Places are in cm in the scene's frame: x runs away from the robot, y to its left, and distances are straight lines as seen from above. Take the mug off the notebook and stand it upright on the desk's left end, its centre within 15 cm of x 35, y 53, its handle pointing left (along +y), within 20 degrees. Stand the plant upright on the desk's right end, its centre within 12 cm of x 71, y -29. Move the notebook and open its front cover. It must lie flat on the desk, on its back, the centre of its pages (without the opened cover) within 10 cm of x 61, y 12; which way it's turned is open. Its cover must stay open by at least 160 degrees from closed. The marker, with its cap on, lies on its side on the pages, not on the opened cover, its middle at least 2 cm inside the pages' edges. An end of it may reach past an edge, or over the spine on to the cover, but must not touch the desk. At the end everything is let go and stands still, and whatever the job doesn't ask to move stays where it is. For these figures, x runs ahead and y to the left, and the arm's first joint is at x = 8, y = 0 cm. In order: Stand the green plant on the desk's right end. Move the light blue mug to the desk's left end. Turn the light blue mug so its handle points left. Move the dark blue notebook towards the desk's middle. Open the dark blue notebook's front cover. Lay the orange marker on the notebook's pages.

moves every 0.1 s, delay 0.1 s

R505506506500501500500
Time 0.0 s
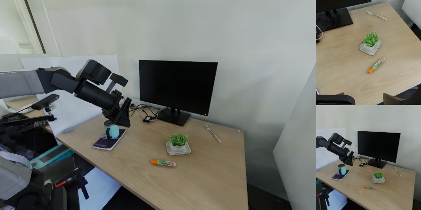C524 R462566352559566546560501420073

R509512513500503499500
R521530523499508499500
R530550529497513501500
R535571530495518503500
R535582527494521504500
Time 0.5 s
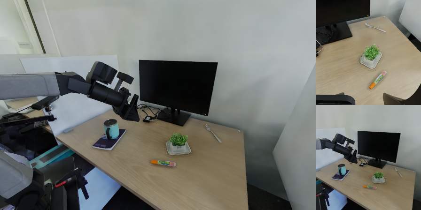C524 R472567364567557546556501417073

R534583526495523503500
R533581525496523501500
R531581524497523499500
R530580523497523498500
R529574523499523497500
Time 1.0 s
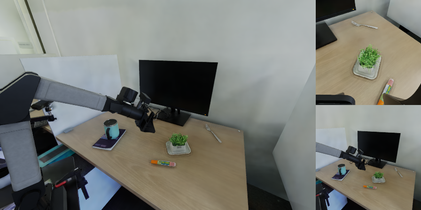C524 R488595380578555529536499407073

R530566524501522494500
R525548516502519494500
R519537506501516496500
R511521499500511497500
R506512498500507498500
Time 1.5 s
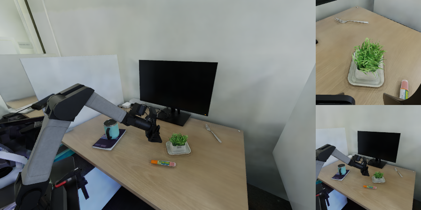C524 R499617389586550513515499401073

R502509497499504500500
R500510498499503501500
R499512498
R498514497498502501500
R497513497497501502500
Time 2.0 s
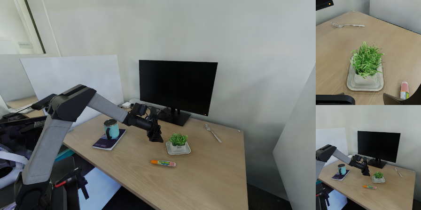C524 R500616389587548510511500401073

R497509498
R498504500
R498502500
R499501500
hold
hold
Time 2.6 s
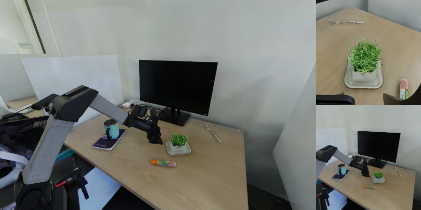C524 R500619389587549508510498401073

hold
hold
R506504499
R512509497500501500500
R522519498
R529525500
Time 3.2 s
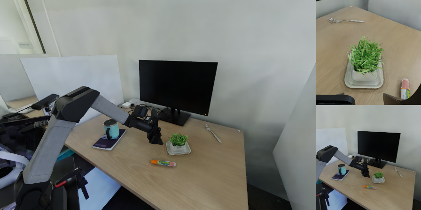C524 R501621390587550508510498401073

R536525498
R538522497
R538513500
R537506502
R535502503
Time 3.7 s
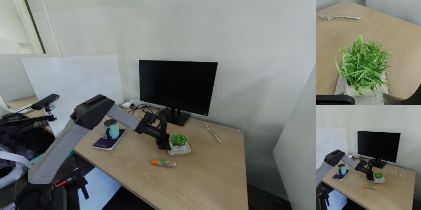C524 R514631390587550505507498400073

R532503501
R523506501
R515507502499497501500
R508506501499497501500
R505504499499497501500
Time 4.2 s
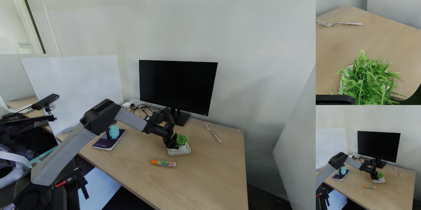C524 R523632393587548507508499400073

R504503497
R504502497
R503502496
R503502496
R503502496
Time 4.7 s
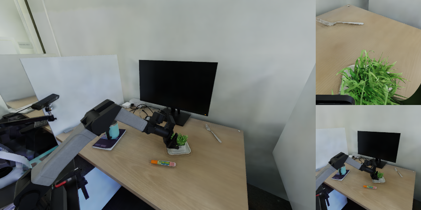C524 R524632393587549508510499400073

R503502497
R501501498
hold
hold
hold
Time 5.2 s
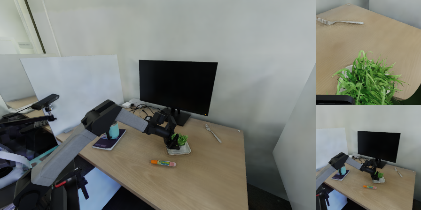C524 R524632392587549508511498401073

R500501500500500500460
R500500500500500500460
R500501500500500500460
R500500500500501500460
R500500500500501500460
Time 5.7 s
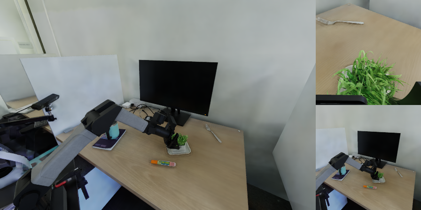C524 R524632392587549509511498401060

hold
R500494500
R500487500
R501473499
R502458497
R510451484501499498490
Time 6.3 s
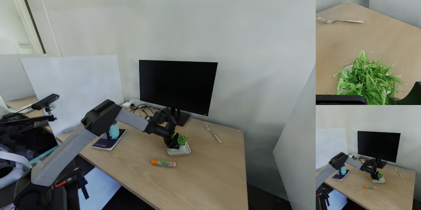C524 R524632392585552508511497401060

R520444473503499496490
R534447453504498495490
R541454437503497495490
R543464429503495496490
R539472429501493497490
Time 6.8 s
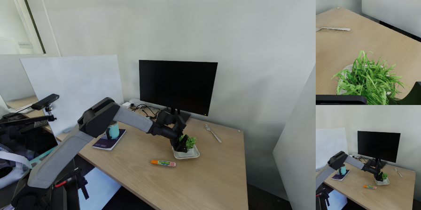C524 R535625375585552507510498401060

R536474435501491497490
R535472441502489496490
R535475448502488495490
R537479452502489494490
R532490468502490494490
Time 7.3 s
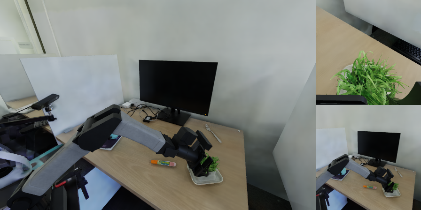C524 R550625343583554510513499401060

R523508482501491495490
R510522497501493498490
R503525507501494499490
R502512510501495498490
R503501509501496497490
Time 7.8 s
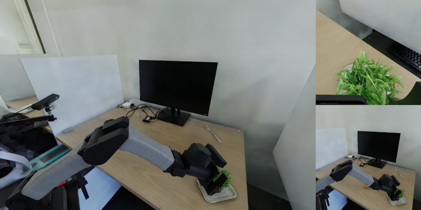C524 R557633332584552515518499402060

R501500508501497498490
R500500508501497499490
R499500507
R500500508
R499500508
R500500508
R500500507
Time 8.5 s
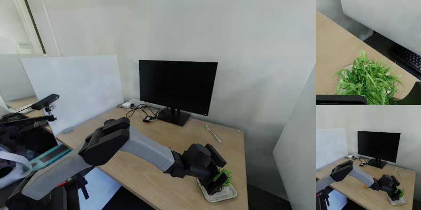C524 R557633333585550516519499402060

R499500506
R499500505
R499500504
R499500503
R499501503
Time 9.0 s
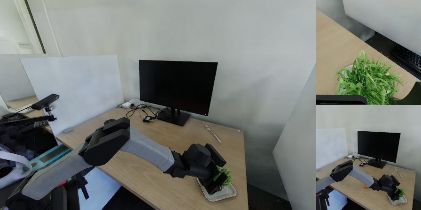C524 R558633334585550518521499402060

R499500502
hold
hold
hold
hold
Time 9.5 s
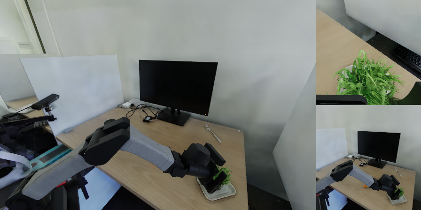C524 R557633335585550519522499402060

R500500499500501500515
R500500499500501500515
R500500499500501500514
hold
R500500497
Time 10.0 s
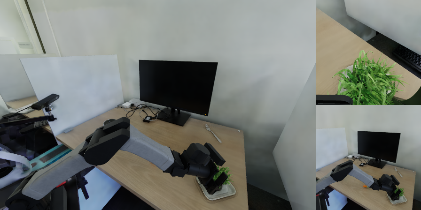C524 R557633335585550519522500402075

R500501497
R500501497
R500501497
R499496497
R497491497
R492478496
R486467495
R475451493
R469434493501500496500
R458429497500498495500
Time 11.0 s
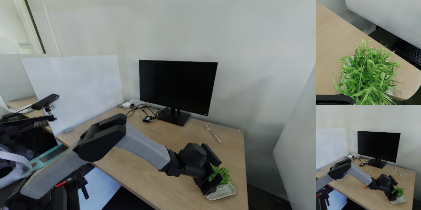C524 R550631334582554518522500402074

R450434501500496495500
R444449517497488498500
R442462532493481502500
R441472549490471504500
R441475559489465505500
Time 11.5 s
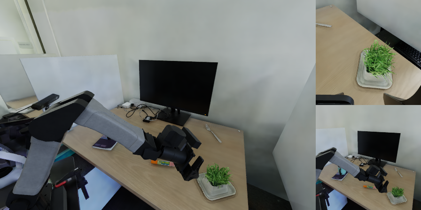C524 R529614338579557525532497405074

R442475561489462504500
R442474560489461502500
R442472558490461501500
R443470558492460500500
R445466558494460498500
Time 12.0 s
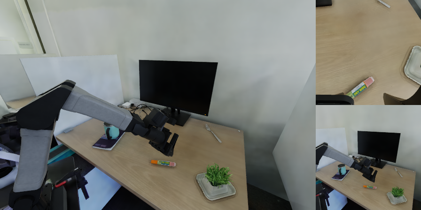C524 R502613361550574546572493431074

R448460559496460496500
R447457558498460496500
R446458557500460496500
R444460555501461497500
R441463554501461498500
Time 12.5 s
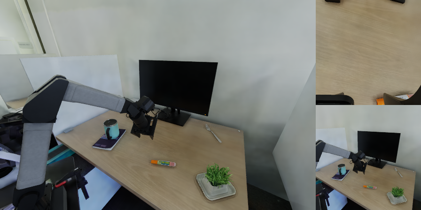C524 R476608383517582554597496476074

R439466553502461499500
R438473552502460500500
R439482546501462502500
R440486543500463503500
R456487533502471502500
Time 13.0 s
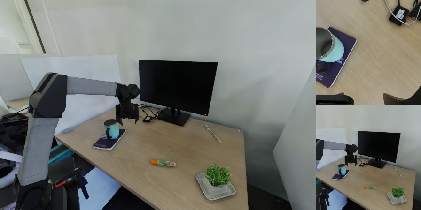C524 R448599402485584552597501526074

R471486526504478500500
R487488513504487500500
R497491507504493499500
R500493503503496500500
R500494502502497500500
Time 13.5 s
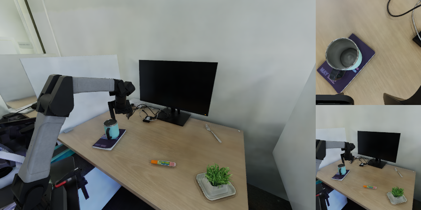C524 R438597410473584548589503546074

R500494502502498500500
R500494502
R500494501
R500496501
R501497500
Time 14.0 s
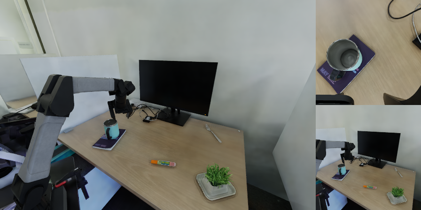C524 R438597410472583548588502548074

R501498500
hold
hold
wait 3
R493501503500499500474
R486503506500499500474
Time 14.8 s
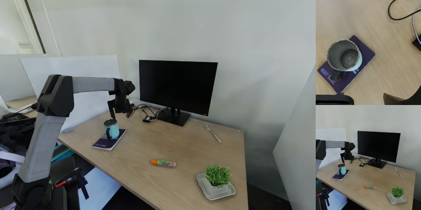C524 R438596410471583548588502548067

R475509514500499500489
R466514521500500500509
R461521526
R463527527495502502500
R473532527494503501500
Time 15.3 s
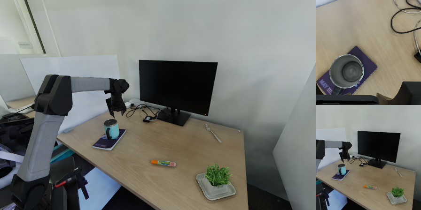C524 R428597419470581551586499552048

R481529530496504500500
R490525523498505499500
R496523517499505498500
R500525508498504499500
R500529504498504499500
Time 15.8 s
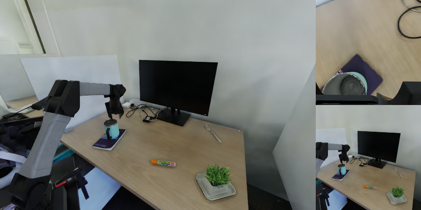C524 R422607428470582549586502550048

R499527501497503499500
R497527495495502500500
R496525493494502500500
R496523493495502500500
R496520493495502500500
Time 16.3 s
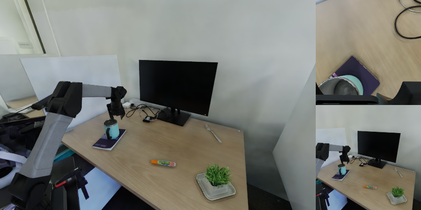C524 R423610431471581551587500549048

R495519493495502500500
R495518493495502500500
R496518493495502500500
R496515494496501500500
R497510497
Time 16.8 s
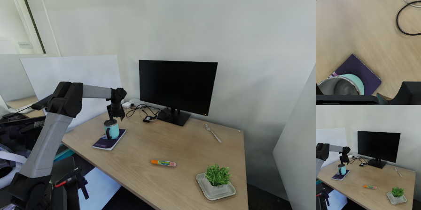C524 R423613430472582550588501548048

R498504499
hold
hold
hold
R500500500500500500460
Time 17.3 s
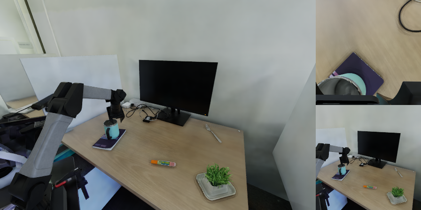C524 R422615429472583548588502548048

R500500500500500500460
R500500500500500500467
R500500500500500500489
hold
hold
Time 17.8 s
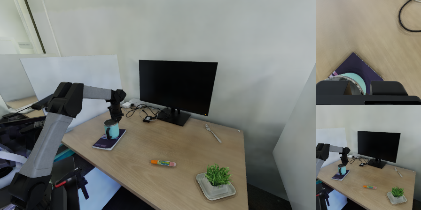C524 R422615429472583548588502548004

hold
R499494500
R499488500500501500496
R491482501500511500496
R483476502501520500496
R469476503501535500496
R457477503501546502496
R449477503502554503496
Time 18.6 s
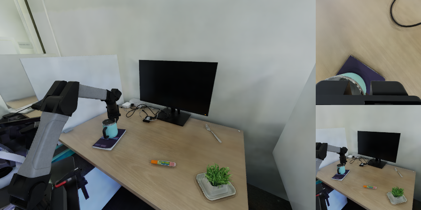C524 R417615430486584552596499529004

R448478502503559503497
R451478503504562502497
R453477505506564501497
R462483509508557501497
R469489520512551499497
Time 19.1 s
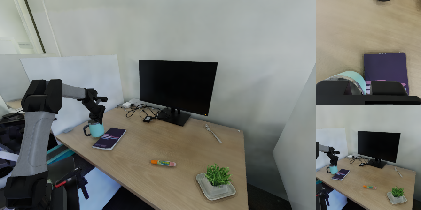C524 R392615426521588542594494466004

R486495521513537499497
R499499520513526499497
R506500515510515500497
R507502511507509500497
R506501507504505499497
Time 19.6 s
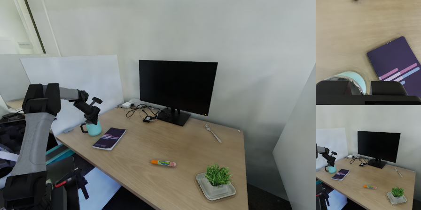C524 R384618430537584539576497435004

R506501504502504499497
R505500503501503499497
R505500503501503499497
R505500503
R505500503
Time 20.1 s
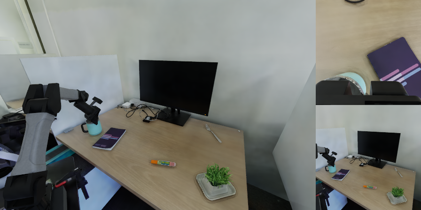C524 R385618431537584540575498433004

R505500503
R504500503
R504500502
R503500501
R503500501
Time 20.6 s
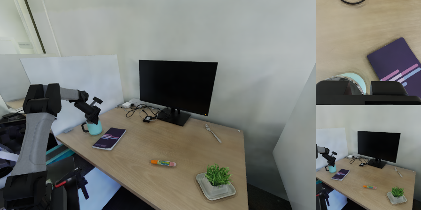C524 R385618431538583540573499432004

R503500501
R503500500
R502500500
R502500500
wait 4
R501500499500500500540
R501500499500500500540
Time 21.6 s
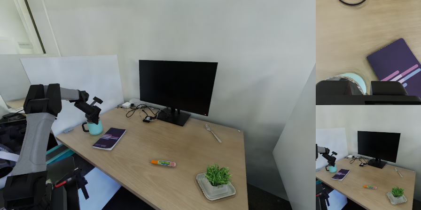C524 R385618432539583540573498432008

R500499499500499501537
R495497499500498501515
R492490499
R492485499
R492469500501496501500
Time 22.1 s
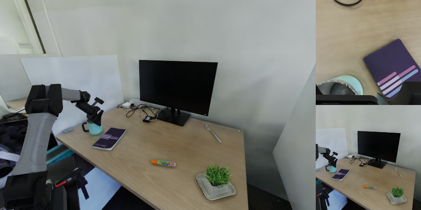C524 R388619431541583538572496430049

R491452504504494502500
R491440504505485502500
R491432500505475502500
R491436495500463503500
R494446491494455503500
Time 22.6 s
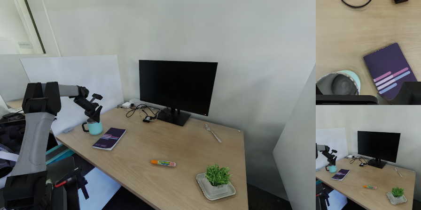C524 R387609430536584540581494441049

R500467487488449502500
R501481488485446503500
R500484491488443505500
R498487496492441507500
R497496495494439509500
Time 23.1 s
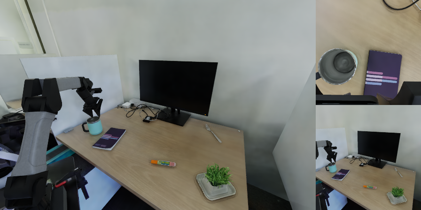C524 R391599424510592537599490496049

R497501494496438511500
R497500496502439513500
R496496498508439515500
R495494499513442516500
R493495497515444517500
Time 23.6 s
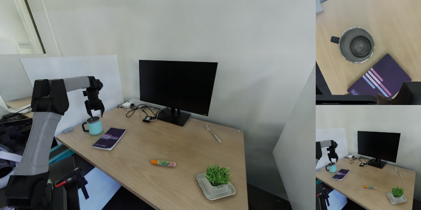C524 R395600420475593526579504561049

R489496497515454515500
R485496497513463514500
R483496498510476510500
R485495500507485507500
R489497499504492505500
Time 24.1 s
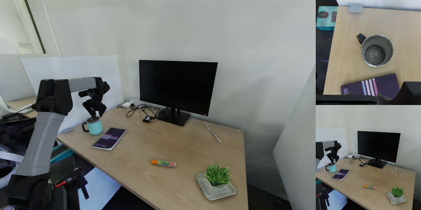C524 R394600420451585521544503590049

R492495499503495504500
R493496498502497504500
R493496498501497503500
R495496499501498502500
R497495500
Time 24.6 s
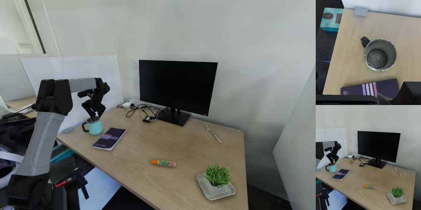C524 R393600420448583520539502592049

R497495499
R498495499
R499496499
R499496499
R499496499
R499496499
R500496499
R500496499
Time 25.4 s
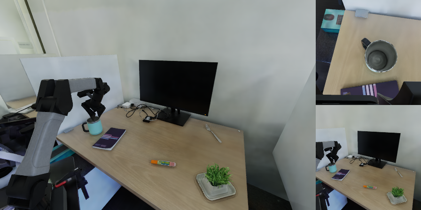C524 R392600420447582520538502592049

R500497500
hold
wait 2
R492502503
R484505506
R470510512
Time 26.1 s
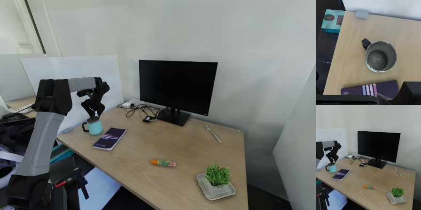C524 R392599420447582520538502592049

R458515517
R452522519
R453529521497502500500
R466537520496503499500
R477542516495504499500
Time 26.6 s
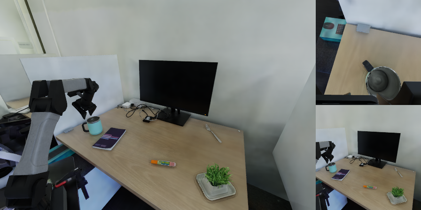C524 R374601425445581521535499594049

R491542512496504498500
R500542510497505498500
R503539505497504498500
R503540499494503498500
R503534498494502498500
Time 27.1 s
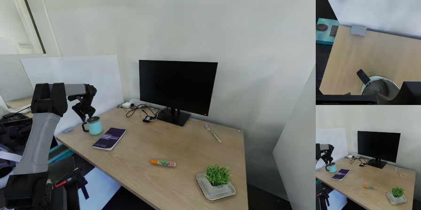C524 R370609430446581524537498593049

R502529499495502498500
R502527499495502499500
R502527498495502499500
R502526499495502499500
R502526498495501499500
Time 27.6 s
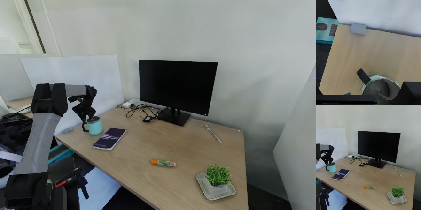C524 R370610430446581523538498593049

R502522498495501498500
R502515499497501499500
R501505501
R500498501
R500498501
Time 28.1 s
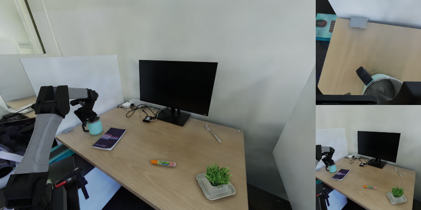C524 R370617429447583520539503592049

R500498501
R500498501
R500498501
R500498501
R500498501
R499498500
R499498501
hold
R500498501501500500460
R500498501501500500460
R500498500500500500468
R500498499500500500489
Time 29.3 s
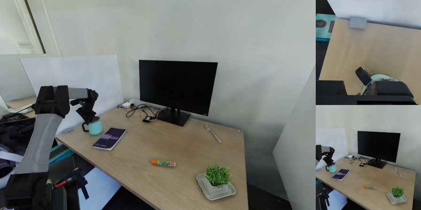C524 R370617429447582521539502592008

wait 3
R500493499
R499488500500501500496
R497481503500510500496
R495475506501519500496
R492476510501533500496
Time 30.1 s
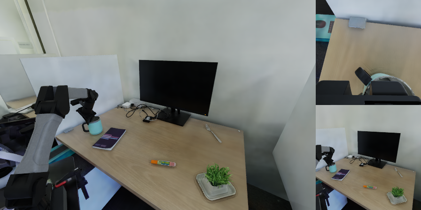C524 R370617429448583522543503590004

R491477511501544500497
R492477513500552500497
R495476513500557500497
R499477517501559500497
R504477519502561500497
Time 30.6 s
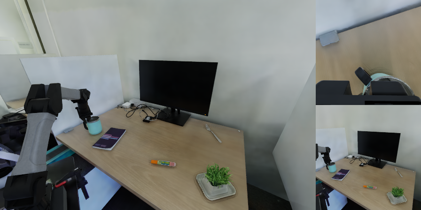C524 R365617434468585543582502557004

R508481521504557500497
R510484525506554499497
R509494524506540499497
R507506518505528499497
R504508512503516499497
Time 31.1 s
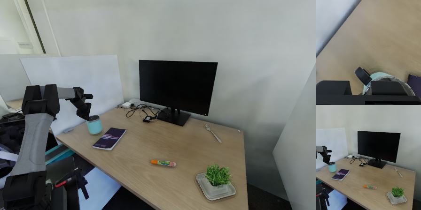C524 R366615438500585552600501500004

R502504510504509499497
R500499511504505499497
R500500509503503499497
R500500507502502498497
R499500507502501498497
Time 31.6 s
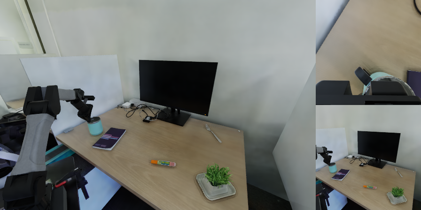C524 R367617439505585553599501489004

R499500507502501498497
R499500507
R499499506
R500499504
R500500502
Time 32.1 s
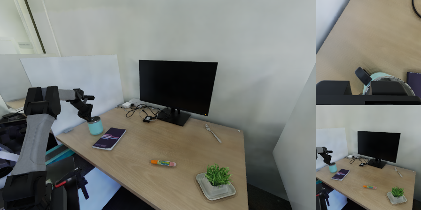C524 R367617440507584554599499489004

hold
hold
R500500501501500500540
R500499501501500500540
R500500500500500500540
R499501498499499501540
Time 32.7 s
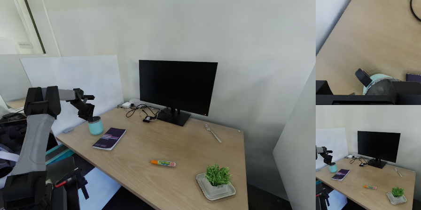C524 R367617441508583555599499488042

R499495498499499501524
R499489498499499501511
R501473498500498501500
R504460498502496501500
R508449492506492504500
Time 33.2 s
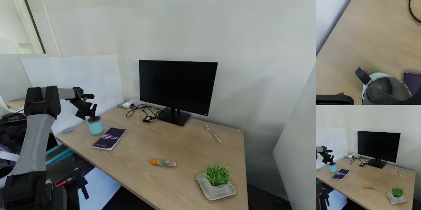C524 R368614441508584554599498488074

R511439484509487507500
R529443470507492515500
R547456462504499521500
R560483452497508528500
R561505446493513532500
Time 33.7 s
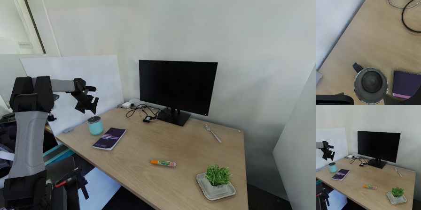C524 R378598433495579561599512492074

R553517441492516536500
R545518440494517538500
R539515439498518539500
R536513440501518540500
R533517438503518540500
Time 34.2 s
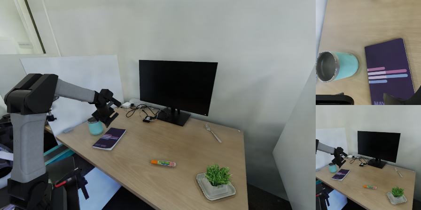C524 R406608412480579558580547463074

R530520438505518540500
R524523440506517538500
R519523444508516537500
R507520457507510531500
R496519465504506527500
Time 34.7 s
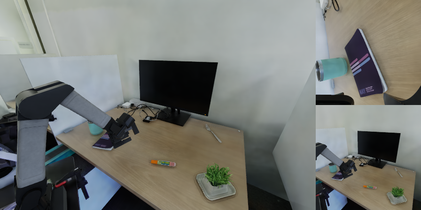C524 R426620391470563572540577450074

R489507480503501518500
R488498489503499511500
R491496493503499507500
R492498493502500505500
R493499492501501505500
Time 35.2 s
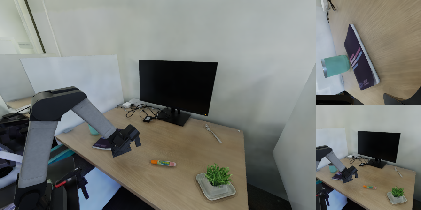C524 R425624386463556574527583451074

R493500491500501505500
R495499493500501504500
R498498497
R499498498
hold
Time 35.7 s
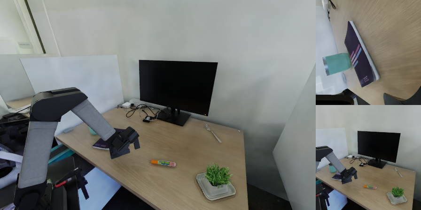C524 R423624384461554574522584451074

R501498500
R501498501
R501498501
R501498501
R501498501
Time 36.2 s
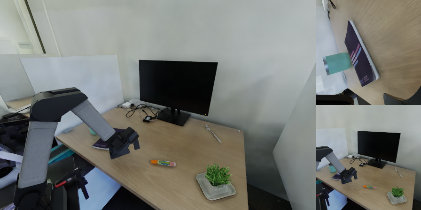C524 R423624384460554575522584451074

R501498501
R501498501
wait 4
R498503503
R495505506499499500500
R491509510
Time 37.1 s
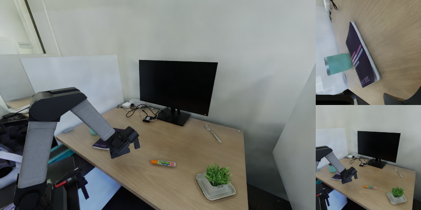C524 R424623384461553576523585452074

R488514514
R486515515497499502500
R485517513495500504500
R488515510494501504500
R491514510495501503500
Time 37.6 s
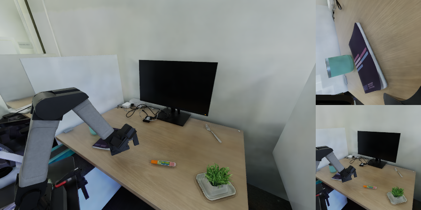C524 R421624390461551577525586455074

R495513507495501502500
R498513505496502502500
R499512504496501501500
R498512503496501501500
R497512502496500501500
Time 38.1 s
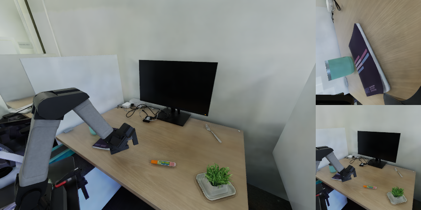C524 R421624392462552577524585454074

R497511501496500502500
R497511501497499501500
R498509502
R500504503
R501500503
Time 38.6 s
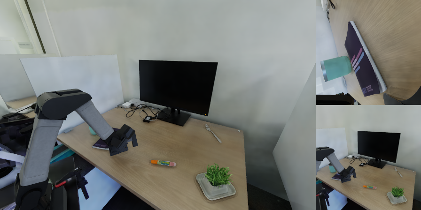C524 R419627392461554575522584451074

R502499502
hold
hold
hold
R499501500
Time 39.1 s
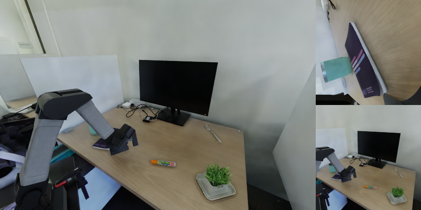C524 R420627393462554575523584451074

R498500501
R497500502
R496500504
R496500505
R496500505
R497500506
R496500507
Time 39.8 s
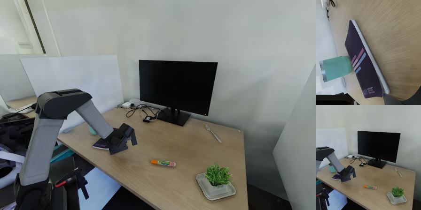C524 R418627394461554574524584451074

R495499509
R495497511
R493494515501500497500
R493491518502500494500
R490487522504500486500
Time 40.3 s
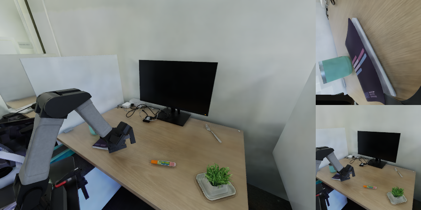C524 R415627397461555573525583451074

R490482524506500478500
R491473526511497469500
R493468525514494462500
R494471521514491458500
R495475517512488456500
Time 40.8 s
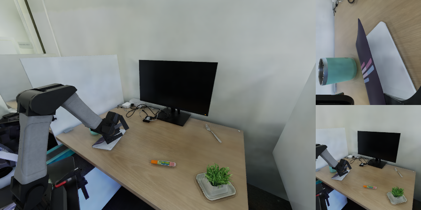C524 R407621407472558576554575462074

R502481511510490462500
R508483508508493469500
R512486506506497480500
R510487504505499487500
R507486503504499493500
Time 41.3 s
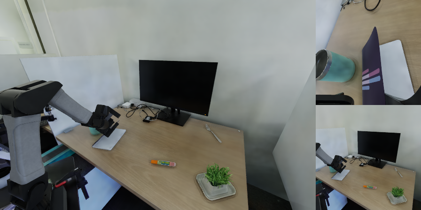C524 R406618411485561578582552476074

R504485503504499495500
R503484504505499497500
R503483505505500497500
R502486504504500498500
R501491503503500499500
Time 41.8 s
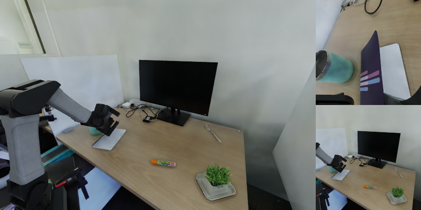C524 R407616411487560579584549477074

R500496502
hold
hold
R499498501500500498460
R497498501500500497460
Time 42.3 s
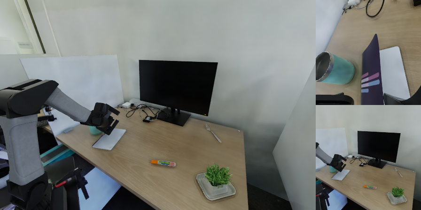C524 R407615411487559580585549478066

R494496502499500493460
R492496502498500490463
R492496502496500487485
R493498501496501485500
R495499501495502485500
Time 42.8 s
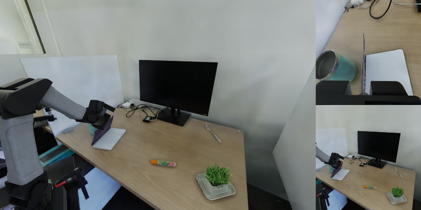C524 R403613413492560579590539479004

R495500500495502485500
R495501500495502485497
R495501500495502485497
R503502499496503486497
R511502498496503488497
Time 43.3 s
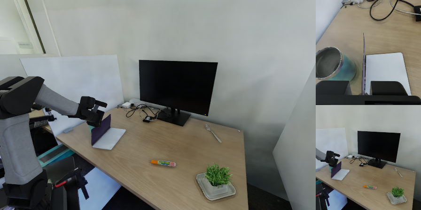C524 R398611414503564577595521479004

R529503494496504491497
R545503492497506492497
R559504490497507493497
R568504488497507494497
R566504487496506493497
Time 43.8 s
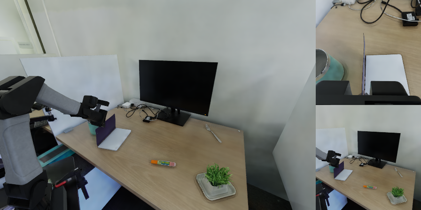C524 R409611413512565575596512474004

R562505488495504492497
R557506491493503486497
R556508494491503482497
R551515497486504472497
R549519498482505464497
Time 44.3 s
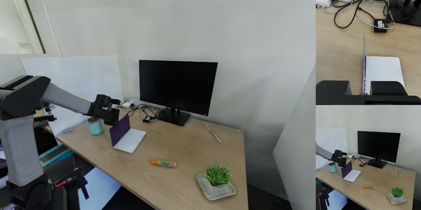C524 R432609411527564572594496467004

R543524498479506457497
R536526499477507453497
R525531495476507455497
R519534489475508457497
R512534484475508463497
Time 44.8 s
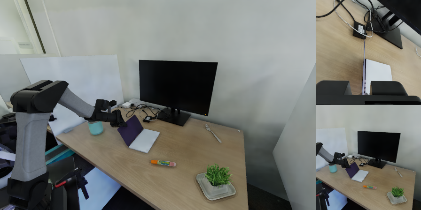C524 R442614417560549563577445468004

R506533483476508468497
R505529482479507476497
R506525481482507481497
R508519481486506488497
R509517483488506492497
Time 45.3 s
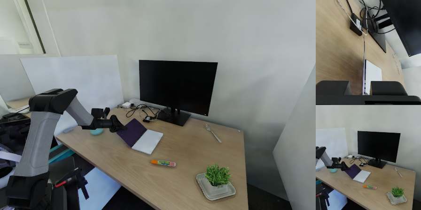C524 R441620418576535554554419477004

R508514486491505495497
R507514488492504496497
R506514489493503497497
R505515489493503497497
R504513491494502498497
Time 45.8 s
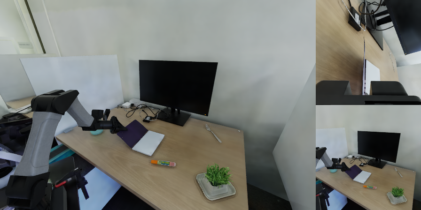C524 R442621416579534551549416479004

R503511492496502499497
R502509494497501500497
R501508496
R500507497
R500506498
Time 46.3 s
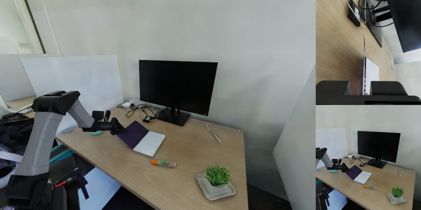C524 R443622415581533548547414480004

R500506499
R500505499
R500505499
R500505499
R500504499
R500504499
R500504499
R500504499
R500503499
R500503499
R500503499
R500503499
R500503499
R499503499
R499502499
R499502499
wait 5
R500500500500500500540
R500500500500500500540
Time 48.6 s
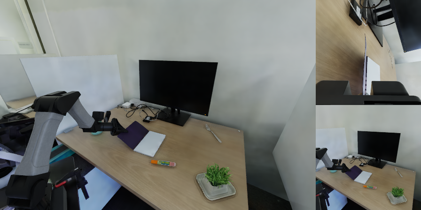C524 R443624414581534548547414482009

R500497501501500500532
R500485507505501498510
R500481509506501498500
R500482509506502498500
R500482508506501498500
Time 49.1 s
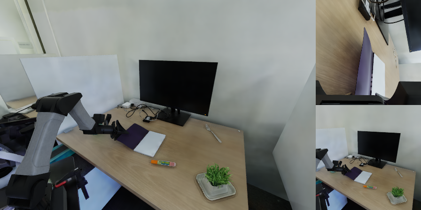C524 R443629412579538547549414487043

R500482508506501498500
R500484507505501499500
R493484507503500499500
R487485506
R476485503
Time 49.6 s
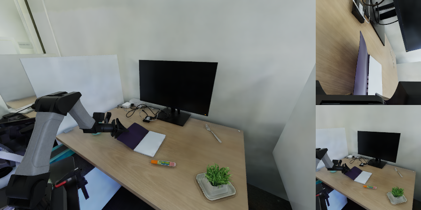C524 R443625414581535547548414483043

R468485500
R465480494
R466475489
R471471474503502500500
R475473460502503501500
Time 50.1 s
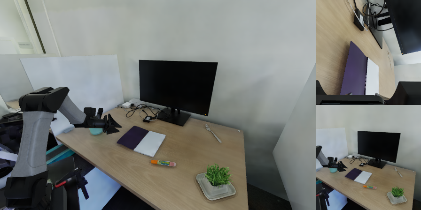C524 R431615413580535549548414483043

R495484451502509506500
R513493451504514510500
R537506457510522519500
R556517460513528525500
R564525465518533530500
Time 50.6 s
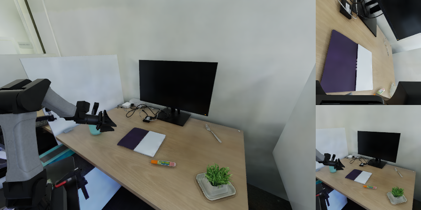C524 R434605397583541537552420472043

R559525474523534532500
R552522481527535531500
R549523482528536530500
R545526481527537529500
R543532479525537529500
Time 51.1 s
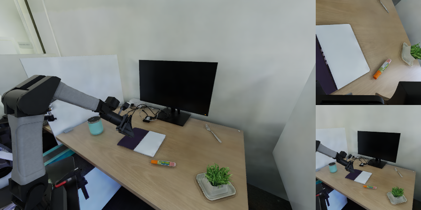C524 R462608381577563508548451427043

R539537477524538528500
R536536477523539527500
R532534479522539525500
R531531482522539523500
R520528491518531518500
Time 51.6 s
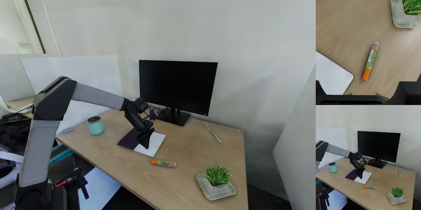C524 R482614368555583491508484402043

R510526498515523515500
R499523503509513511500
R493521506505506509500
R491520504502502508500
R492520501501501507500
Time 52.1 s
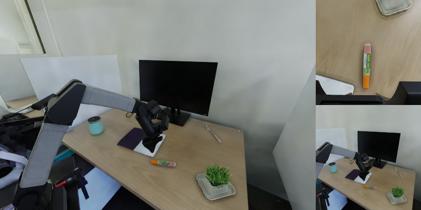C524 R488616366545589492484499401043

R492520500500500507500
R492520499499500507500
R493517499499500506500
R496510499499500504500
R500503500
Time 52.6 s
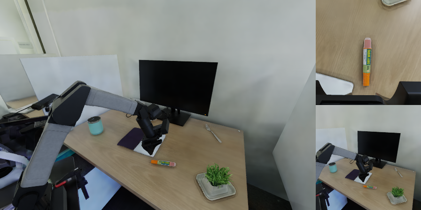C524 R486620367540591492484498401043

hold
R502499499
hold
hold
hold
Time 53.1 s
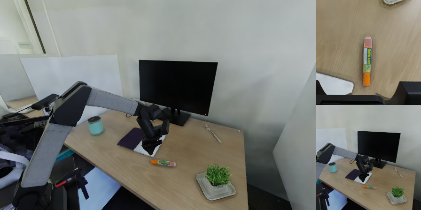C524 R486620367539592492484498401043

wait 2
R506504496
R512508493500501500500
R524516490
R533522490
R534526493
R530527494
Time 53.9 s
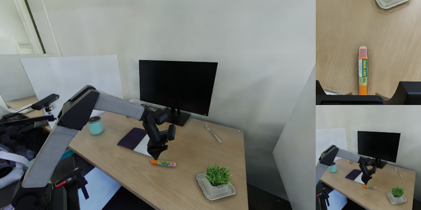C524 R494626363538592490480498402043

R519525499500496499500
R512523503500496499500
R506516505500496500500
R504512506501496499500
R504505505501497499500
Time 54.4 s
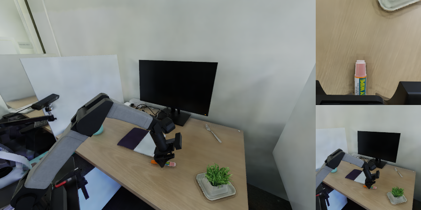C524 R501636361538592490481497402043

R502501504
R501501502
R500501502
R500502502
R500502502
R500501502
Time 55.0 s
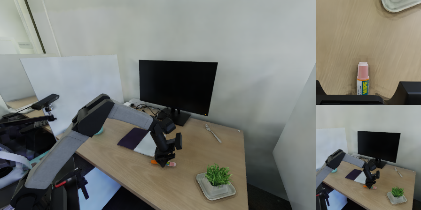C524 R502637362539592491482498402043

hold
R501499502
R501499502
hold
hold
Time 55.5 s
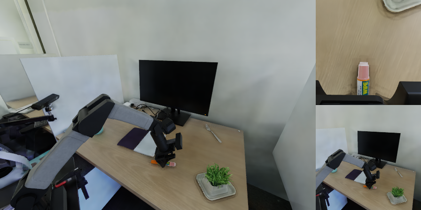C524 R502637362539592492483498401043

hold
R500500501500500499460
R500500501500500499460
R499501500500500500472
R498501499500500500484
R498501499500500500484
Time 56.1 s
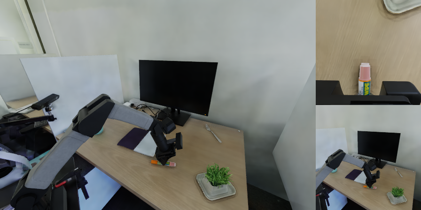C524 R502637363539592492483499401017

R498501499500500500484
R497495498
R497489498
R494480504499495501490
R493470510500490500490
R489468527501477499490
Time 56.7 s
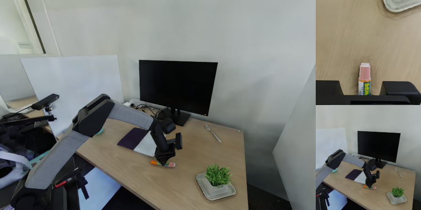C524 R501637362538592491485497401017

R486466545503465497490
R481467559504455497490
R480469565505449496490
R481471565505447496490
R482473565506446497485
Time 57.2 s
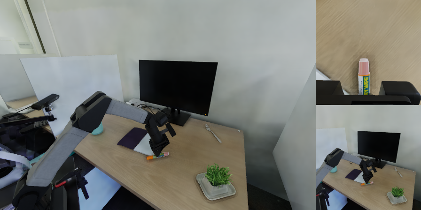C524 R493634377536593508531496405008

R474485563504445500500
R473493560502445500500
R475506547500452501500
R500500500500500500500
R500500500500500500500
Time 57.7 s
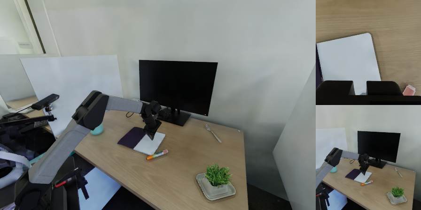C524 R484629401524591533580500441000

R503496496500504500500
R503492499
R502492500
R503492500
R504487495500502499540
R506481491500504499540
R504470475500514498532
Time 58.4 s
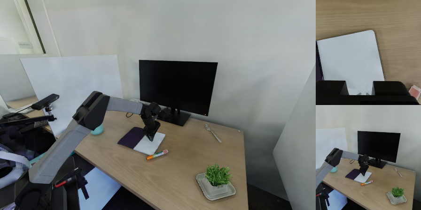C524 R483631400523592532580501440020

R503459460501523498510
R500458441501534497500
R500464432502541495500
R497479442501537495500
R494492455500530497500
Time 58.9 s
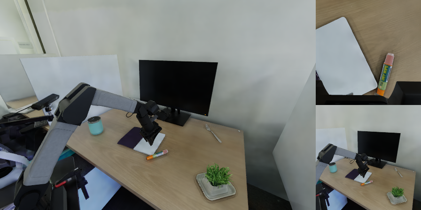C524 R482621382531592523559500419040

R496497476500519498500
R498496487501512498500
R502492493501507497500
R503490494501505497500
R503489494501504497500
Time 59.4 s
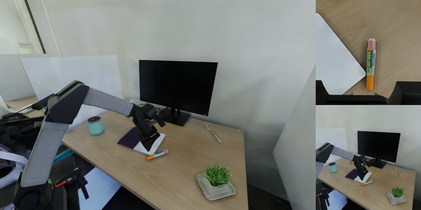C524 R480623375535592516544499410040

R502489494501504497500
R502491495501503498500
R502495497
R501499498
hold
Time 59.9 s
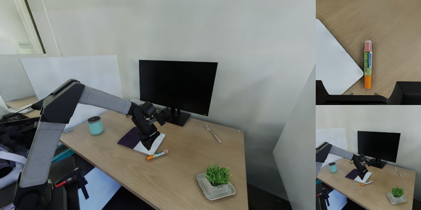C524 R480620374538591516540499409040

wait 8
R505504499
R511508498500501500500
R521516502
R529524507501499501500
R534530513
R533531515501496501500
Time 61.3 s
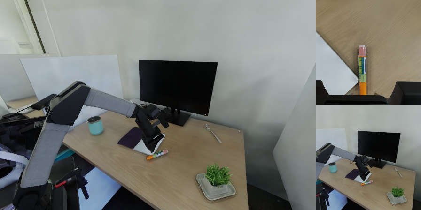C524 R486623372538591514537498407040

R526528517501495501500
R519526517502495500500
R512525515502496500500
R509525513502496500500
R507521511501497501500
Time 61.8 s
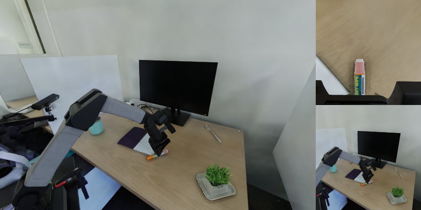C524 R494633375538592514539498408040

R506518510501497501500
R506512510502497500500
R506508509502497500500
R505507509502497500500
R504508508501497500500
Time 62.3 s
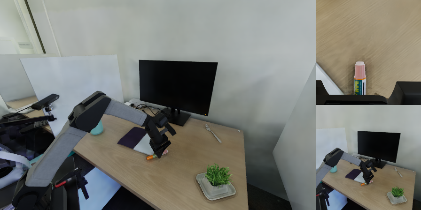C524 R494636376537592514539499408040

R504508508501497500500
R504508508
R503507506
R501504504
R501501503
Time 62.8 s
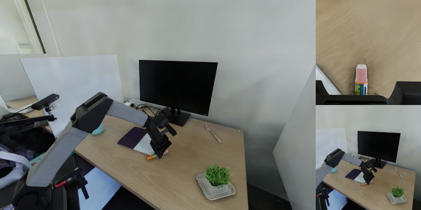C524 R495638377537592516541499409040

R501499503
R501499502
hold
hold
hold
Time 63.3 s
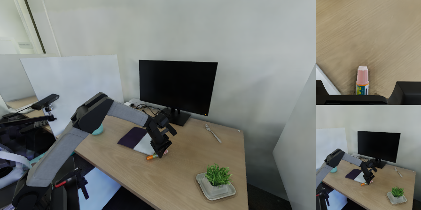C524 R496638378537592516541500409040

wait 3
R499501500500500500461
R499500500500500500461
R499501500500500500476
R499501499500500500484
R499501499500501501484
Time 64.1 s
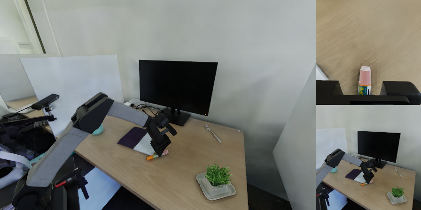C524 R496638378537591517541500409018

R499501499500501501484
R498495499
R498489499
R496479506500496500490
R494469513500491500490
R490468532501479498490
R485468553504467497490
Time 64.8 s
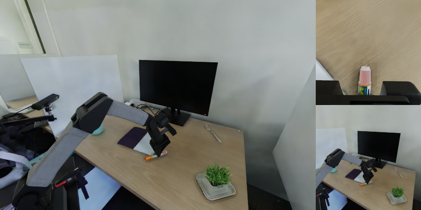C524 R494636378533593515545499411018

R477476566504457497490
R471488569502452499490
R472505554500457500490
R477515540499464501490
R486518521499477501490
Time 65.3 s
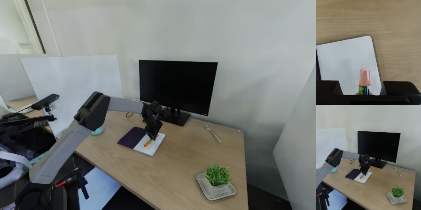C524 R485630402523591534583500444018

R495516511500486500490
R500509504501493499490
R502504504501496499490
R501501502
hold
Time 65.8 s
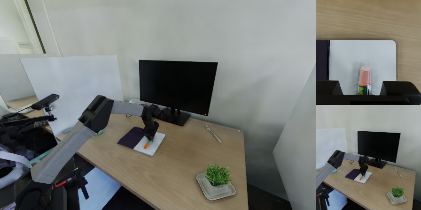C524 R482636406516592537591501458018

hold
hold
R500500501500499500526
R500500501500500500526
R500500500500500500523
hold
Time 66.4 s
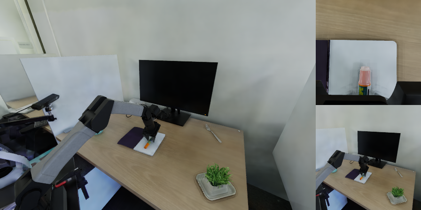C524 R482636407516592537591501458042

hold
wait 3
R500494499
R500488499
R497474493
R496460490
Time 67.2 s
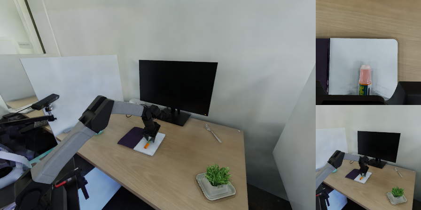C524 R482637406515592535591501458042

R491443476502500498500
R487429464504500497500
R484425454504500497500
R483429449503501497500
R485448456
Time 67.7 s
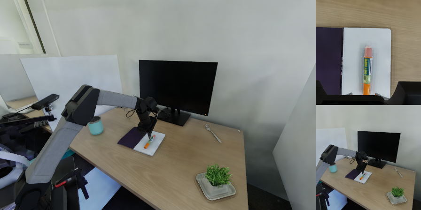C524 R476618395515592536591501459042

R486465465
R490483478
R492493484
R495496488
R496494489
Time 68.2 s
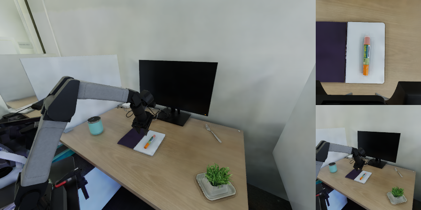C524 R473607387516591537591500459042

R496494490
R499492493
R500493496
R499496498
hold
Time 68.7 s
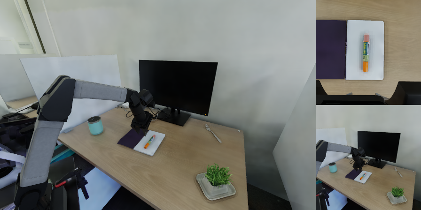C524 R472606384517591537591500458042

R499502499
R499502500
hold
hold
hold
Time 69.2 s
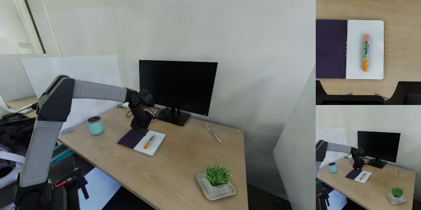C524 R472606384517591537591500458042

hold
hold
hold
hold
hold
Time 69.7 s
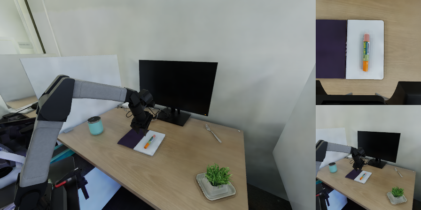C524 R472606384517591537591500458042

hold
hold
hold
hold
hold
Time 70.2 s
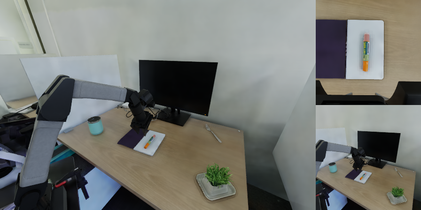C524 R472606384517591537591500458042

done
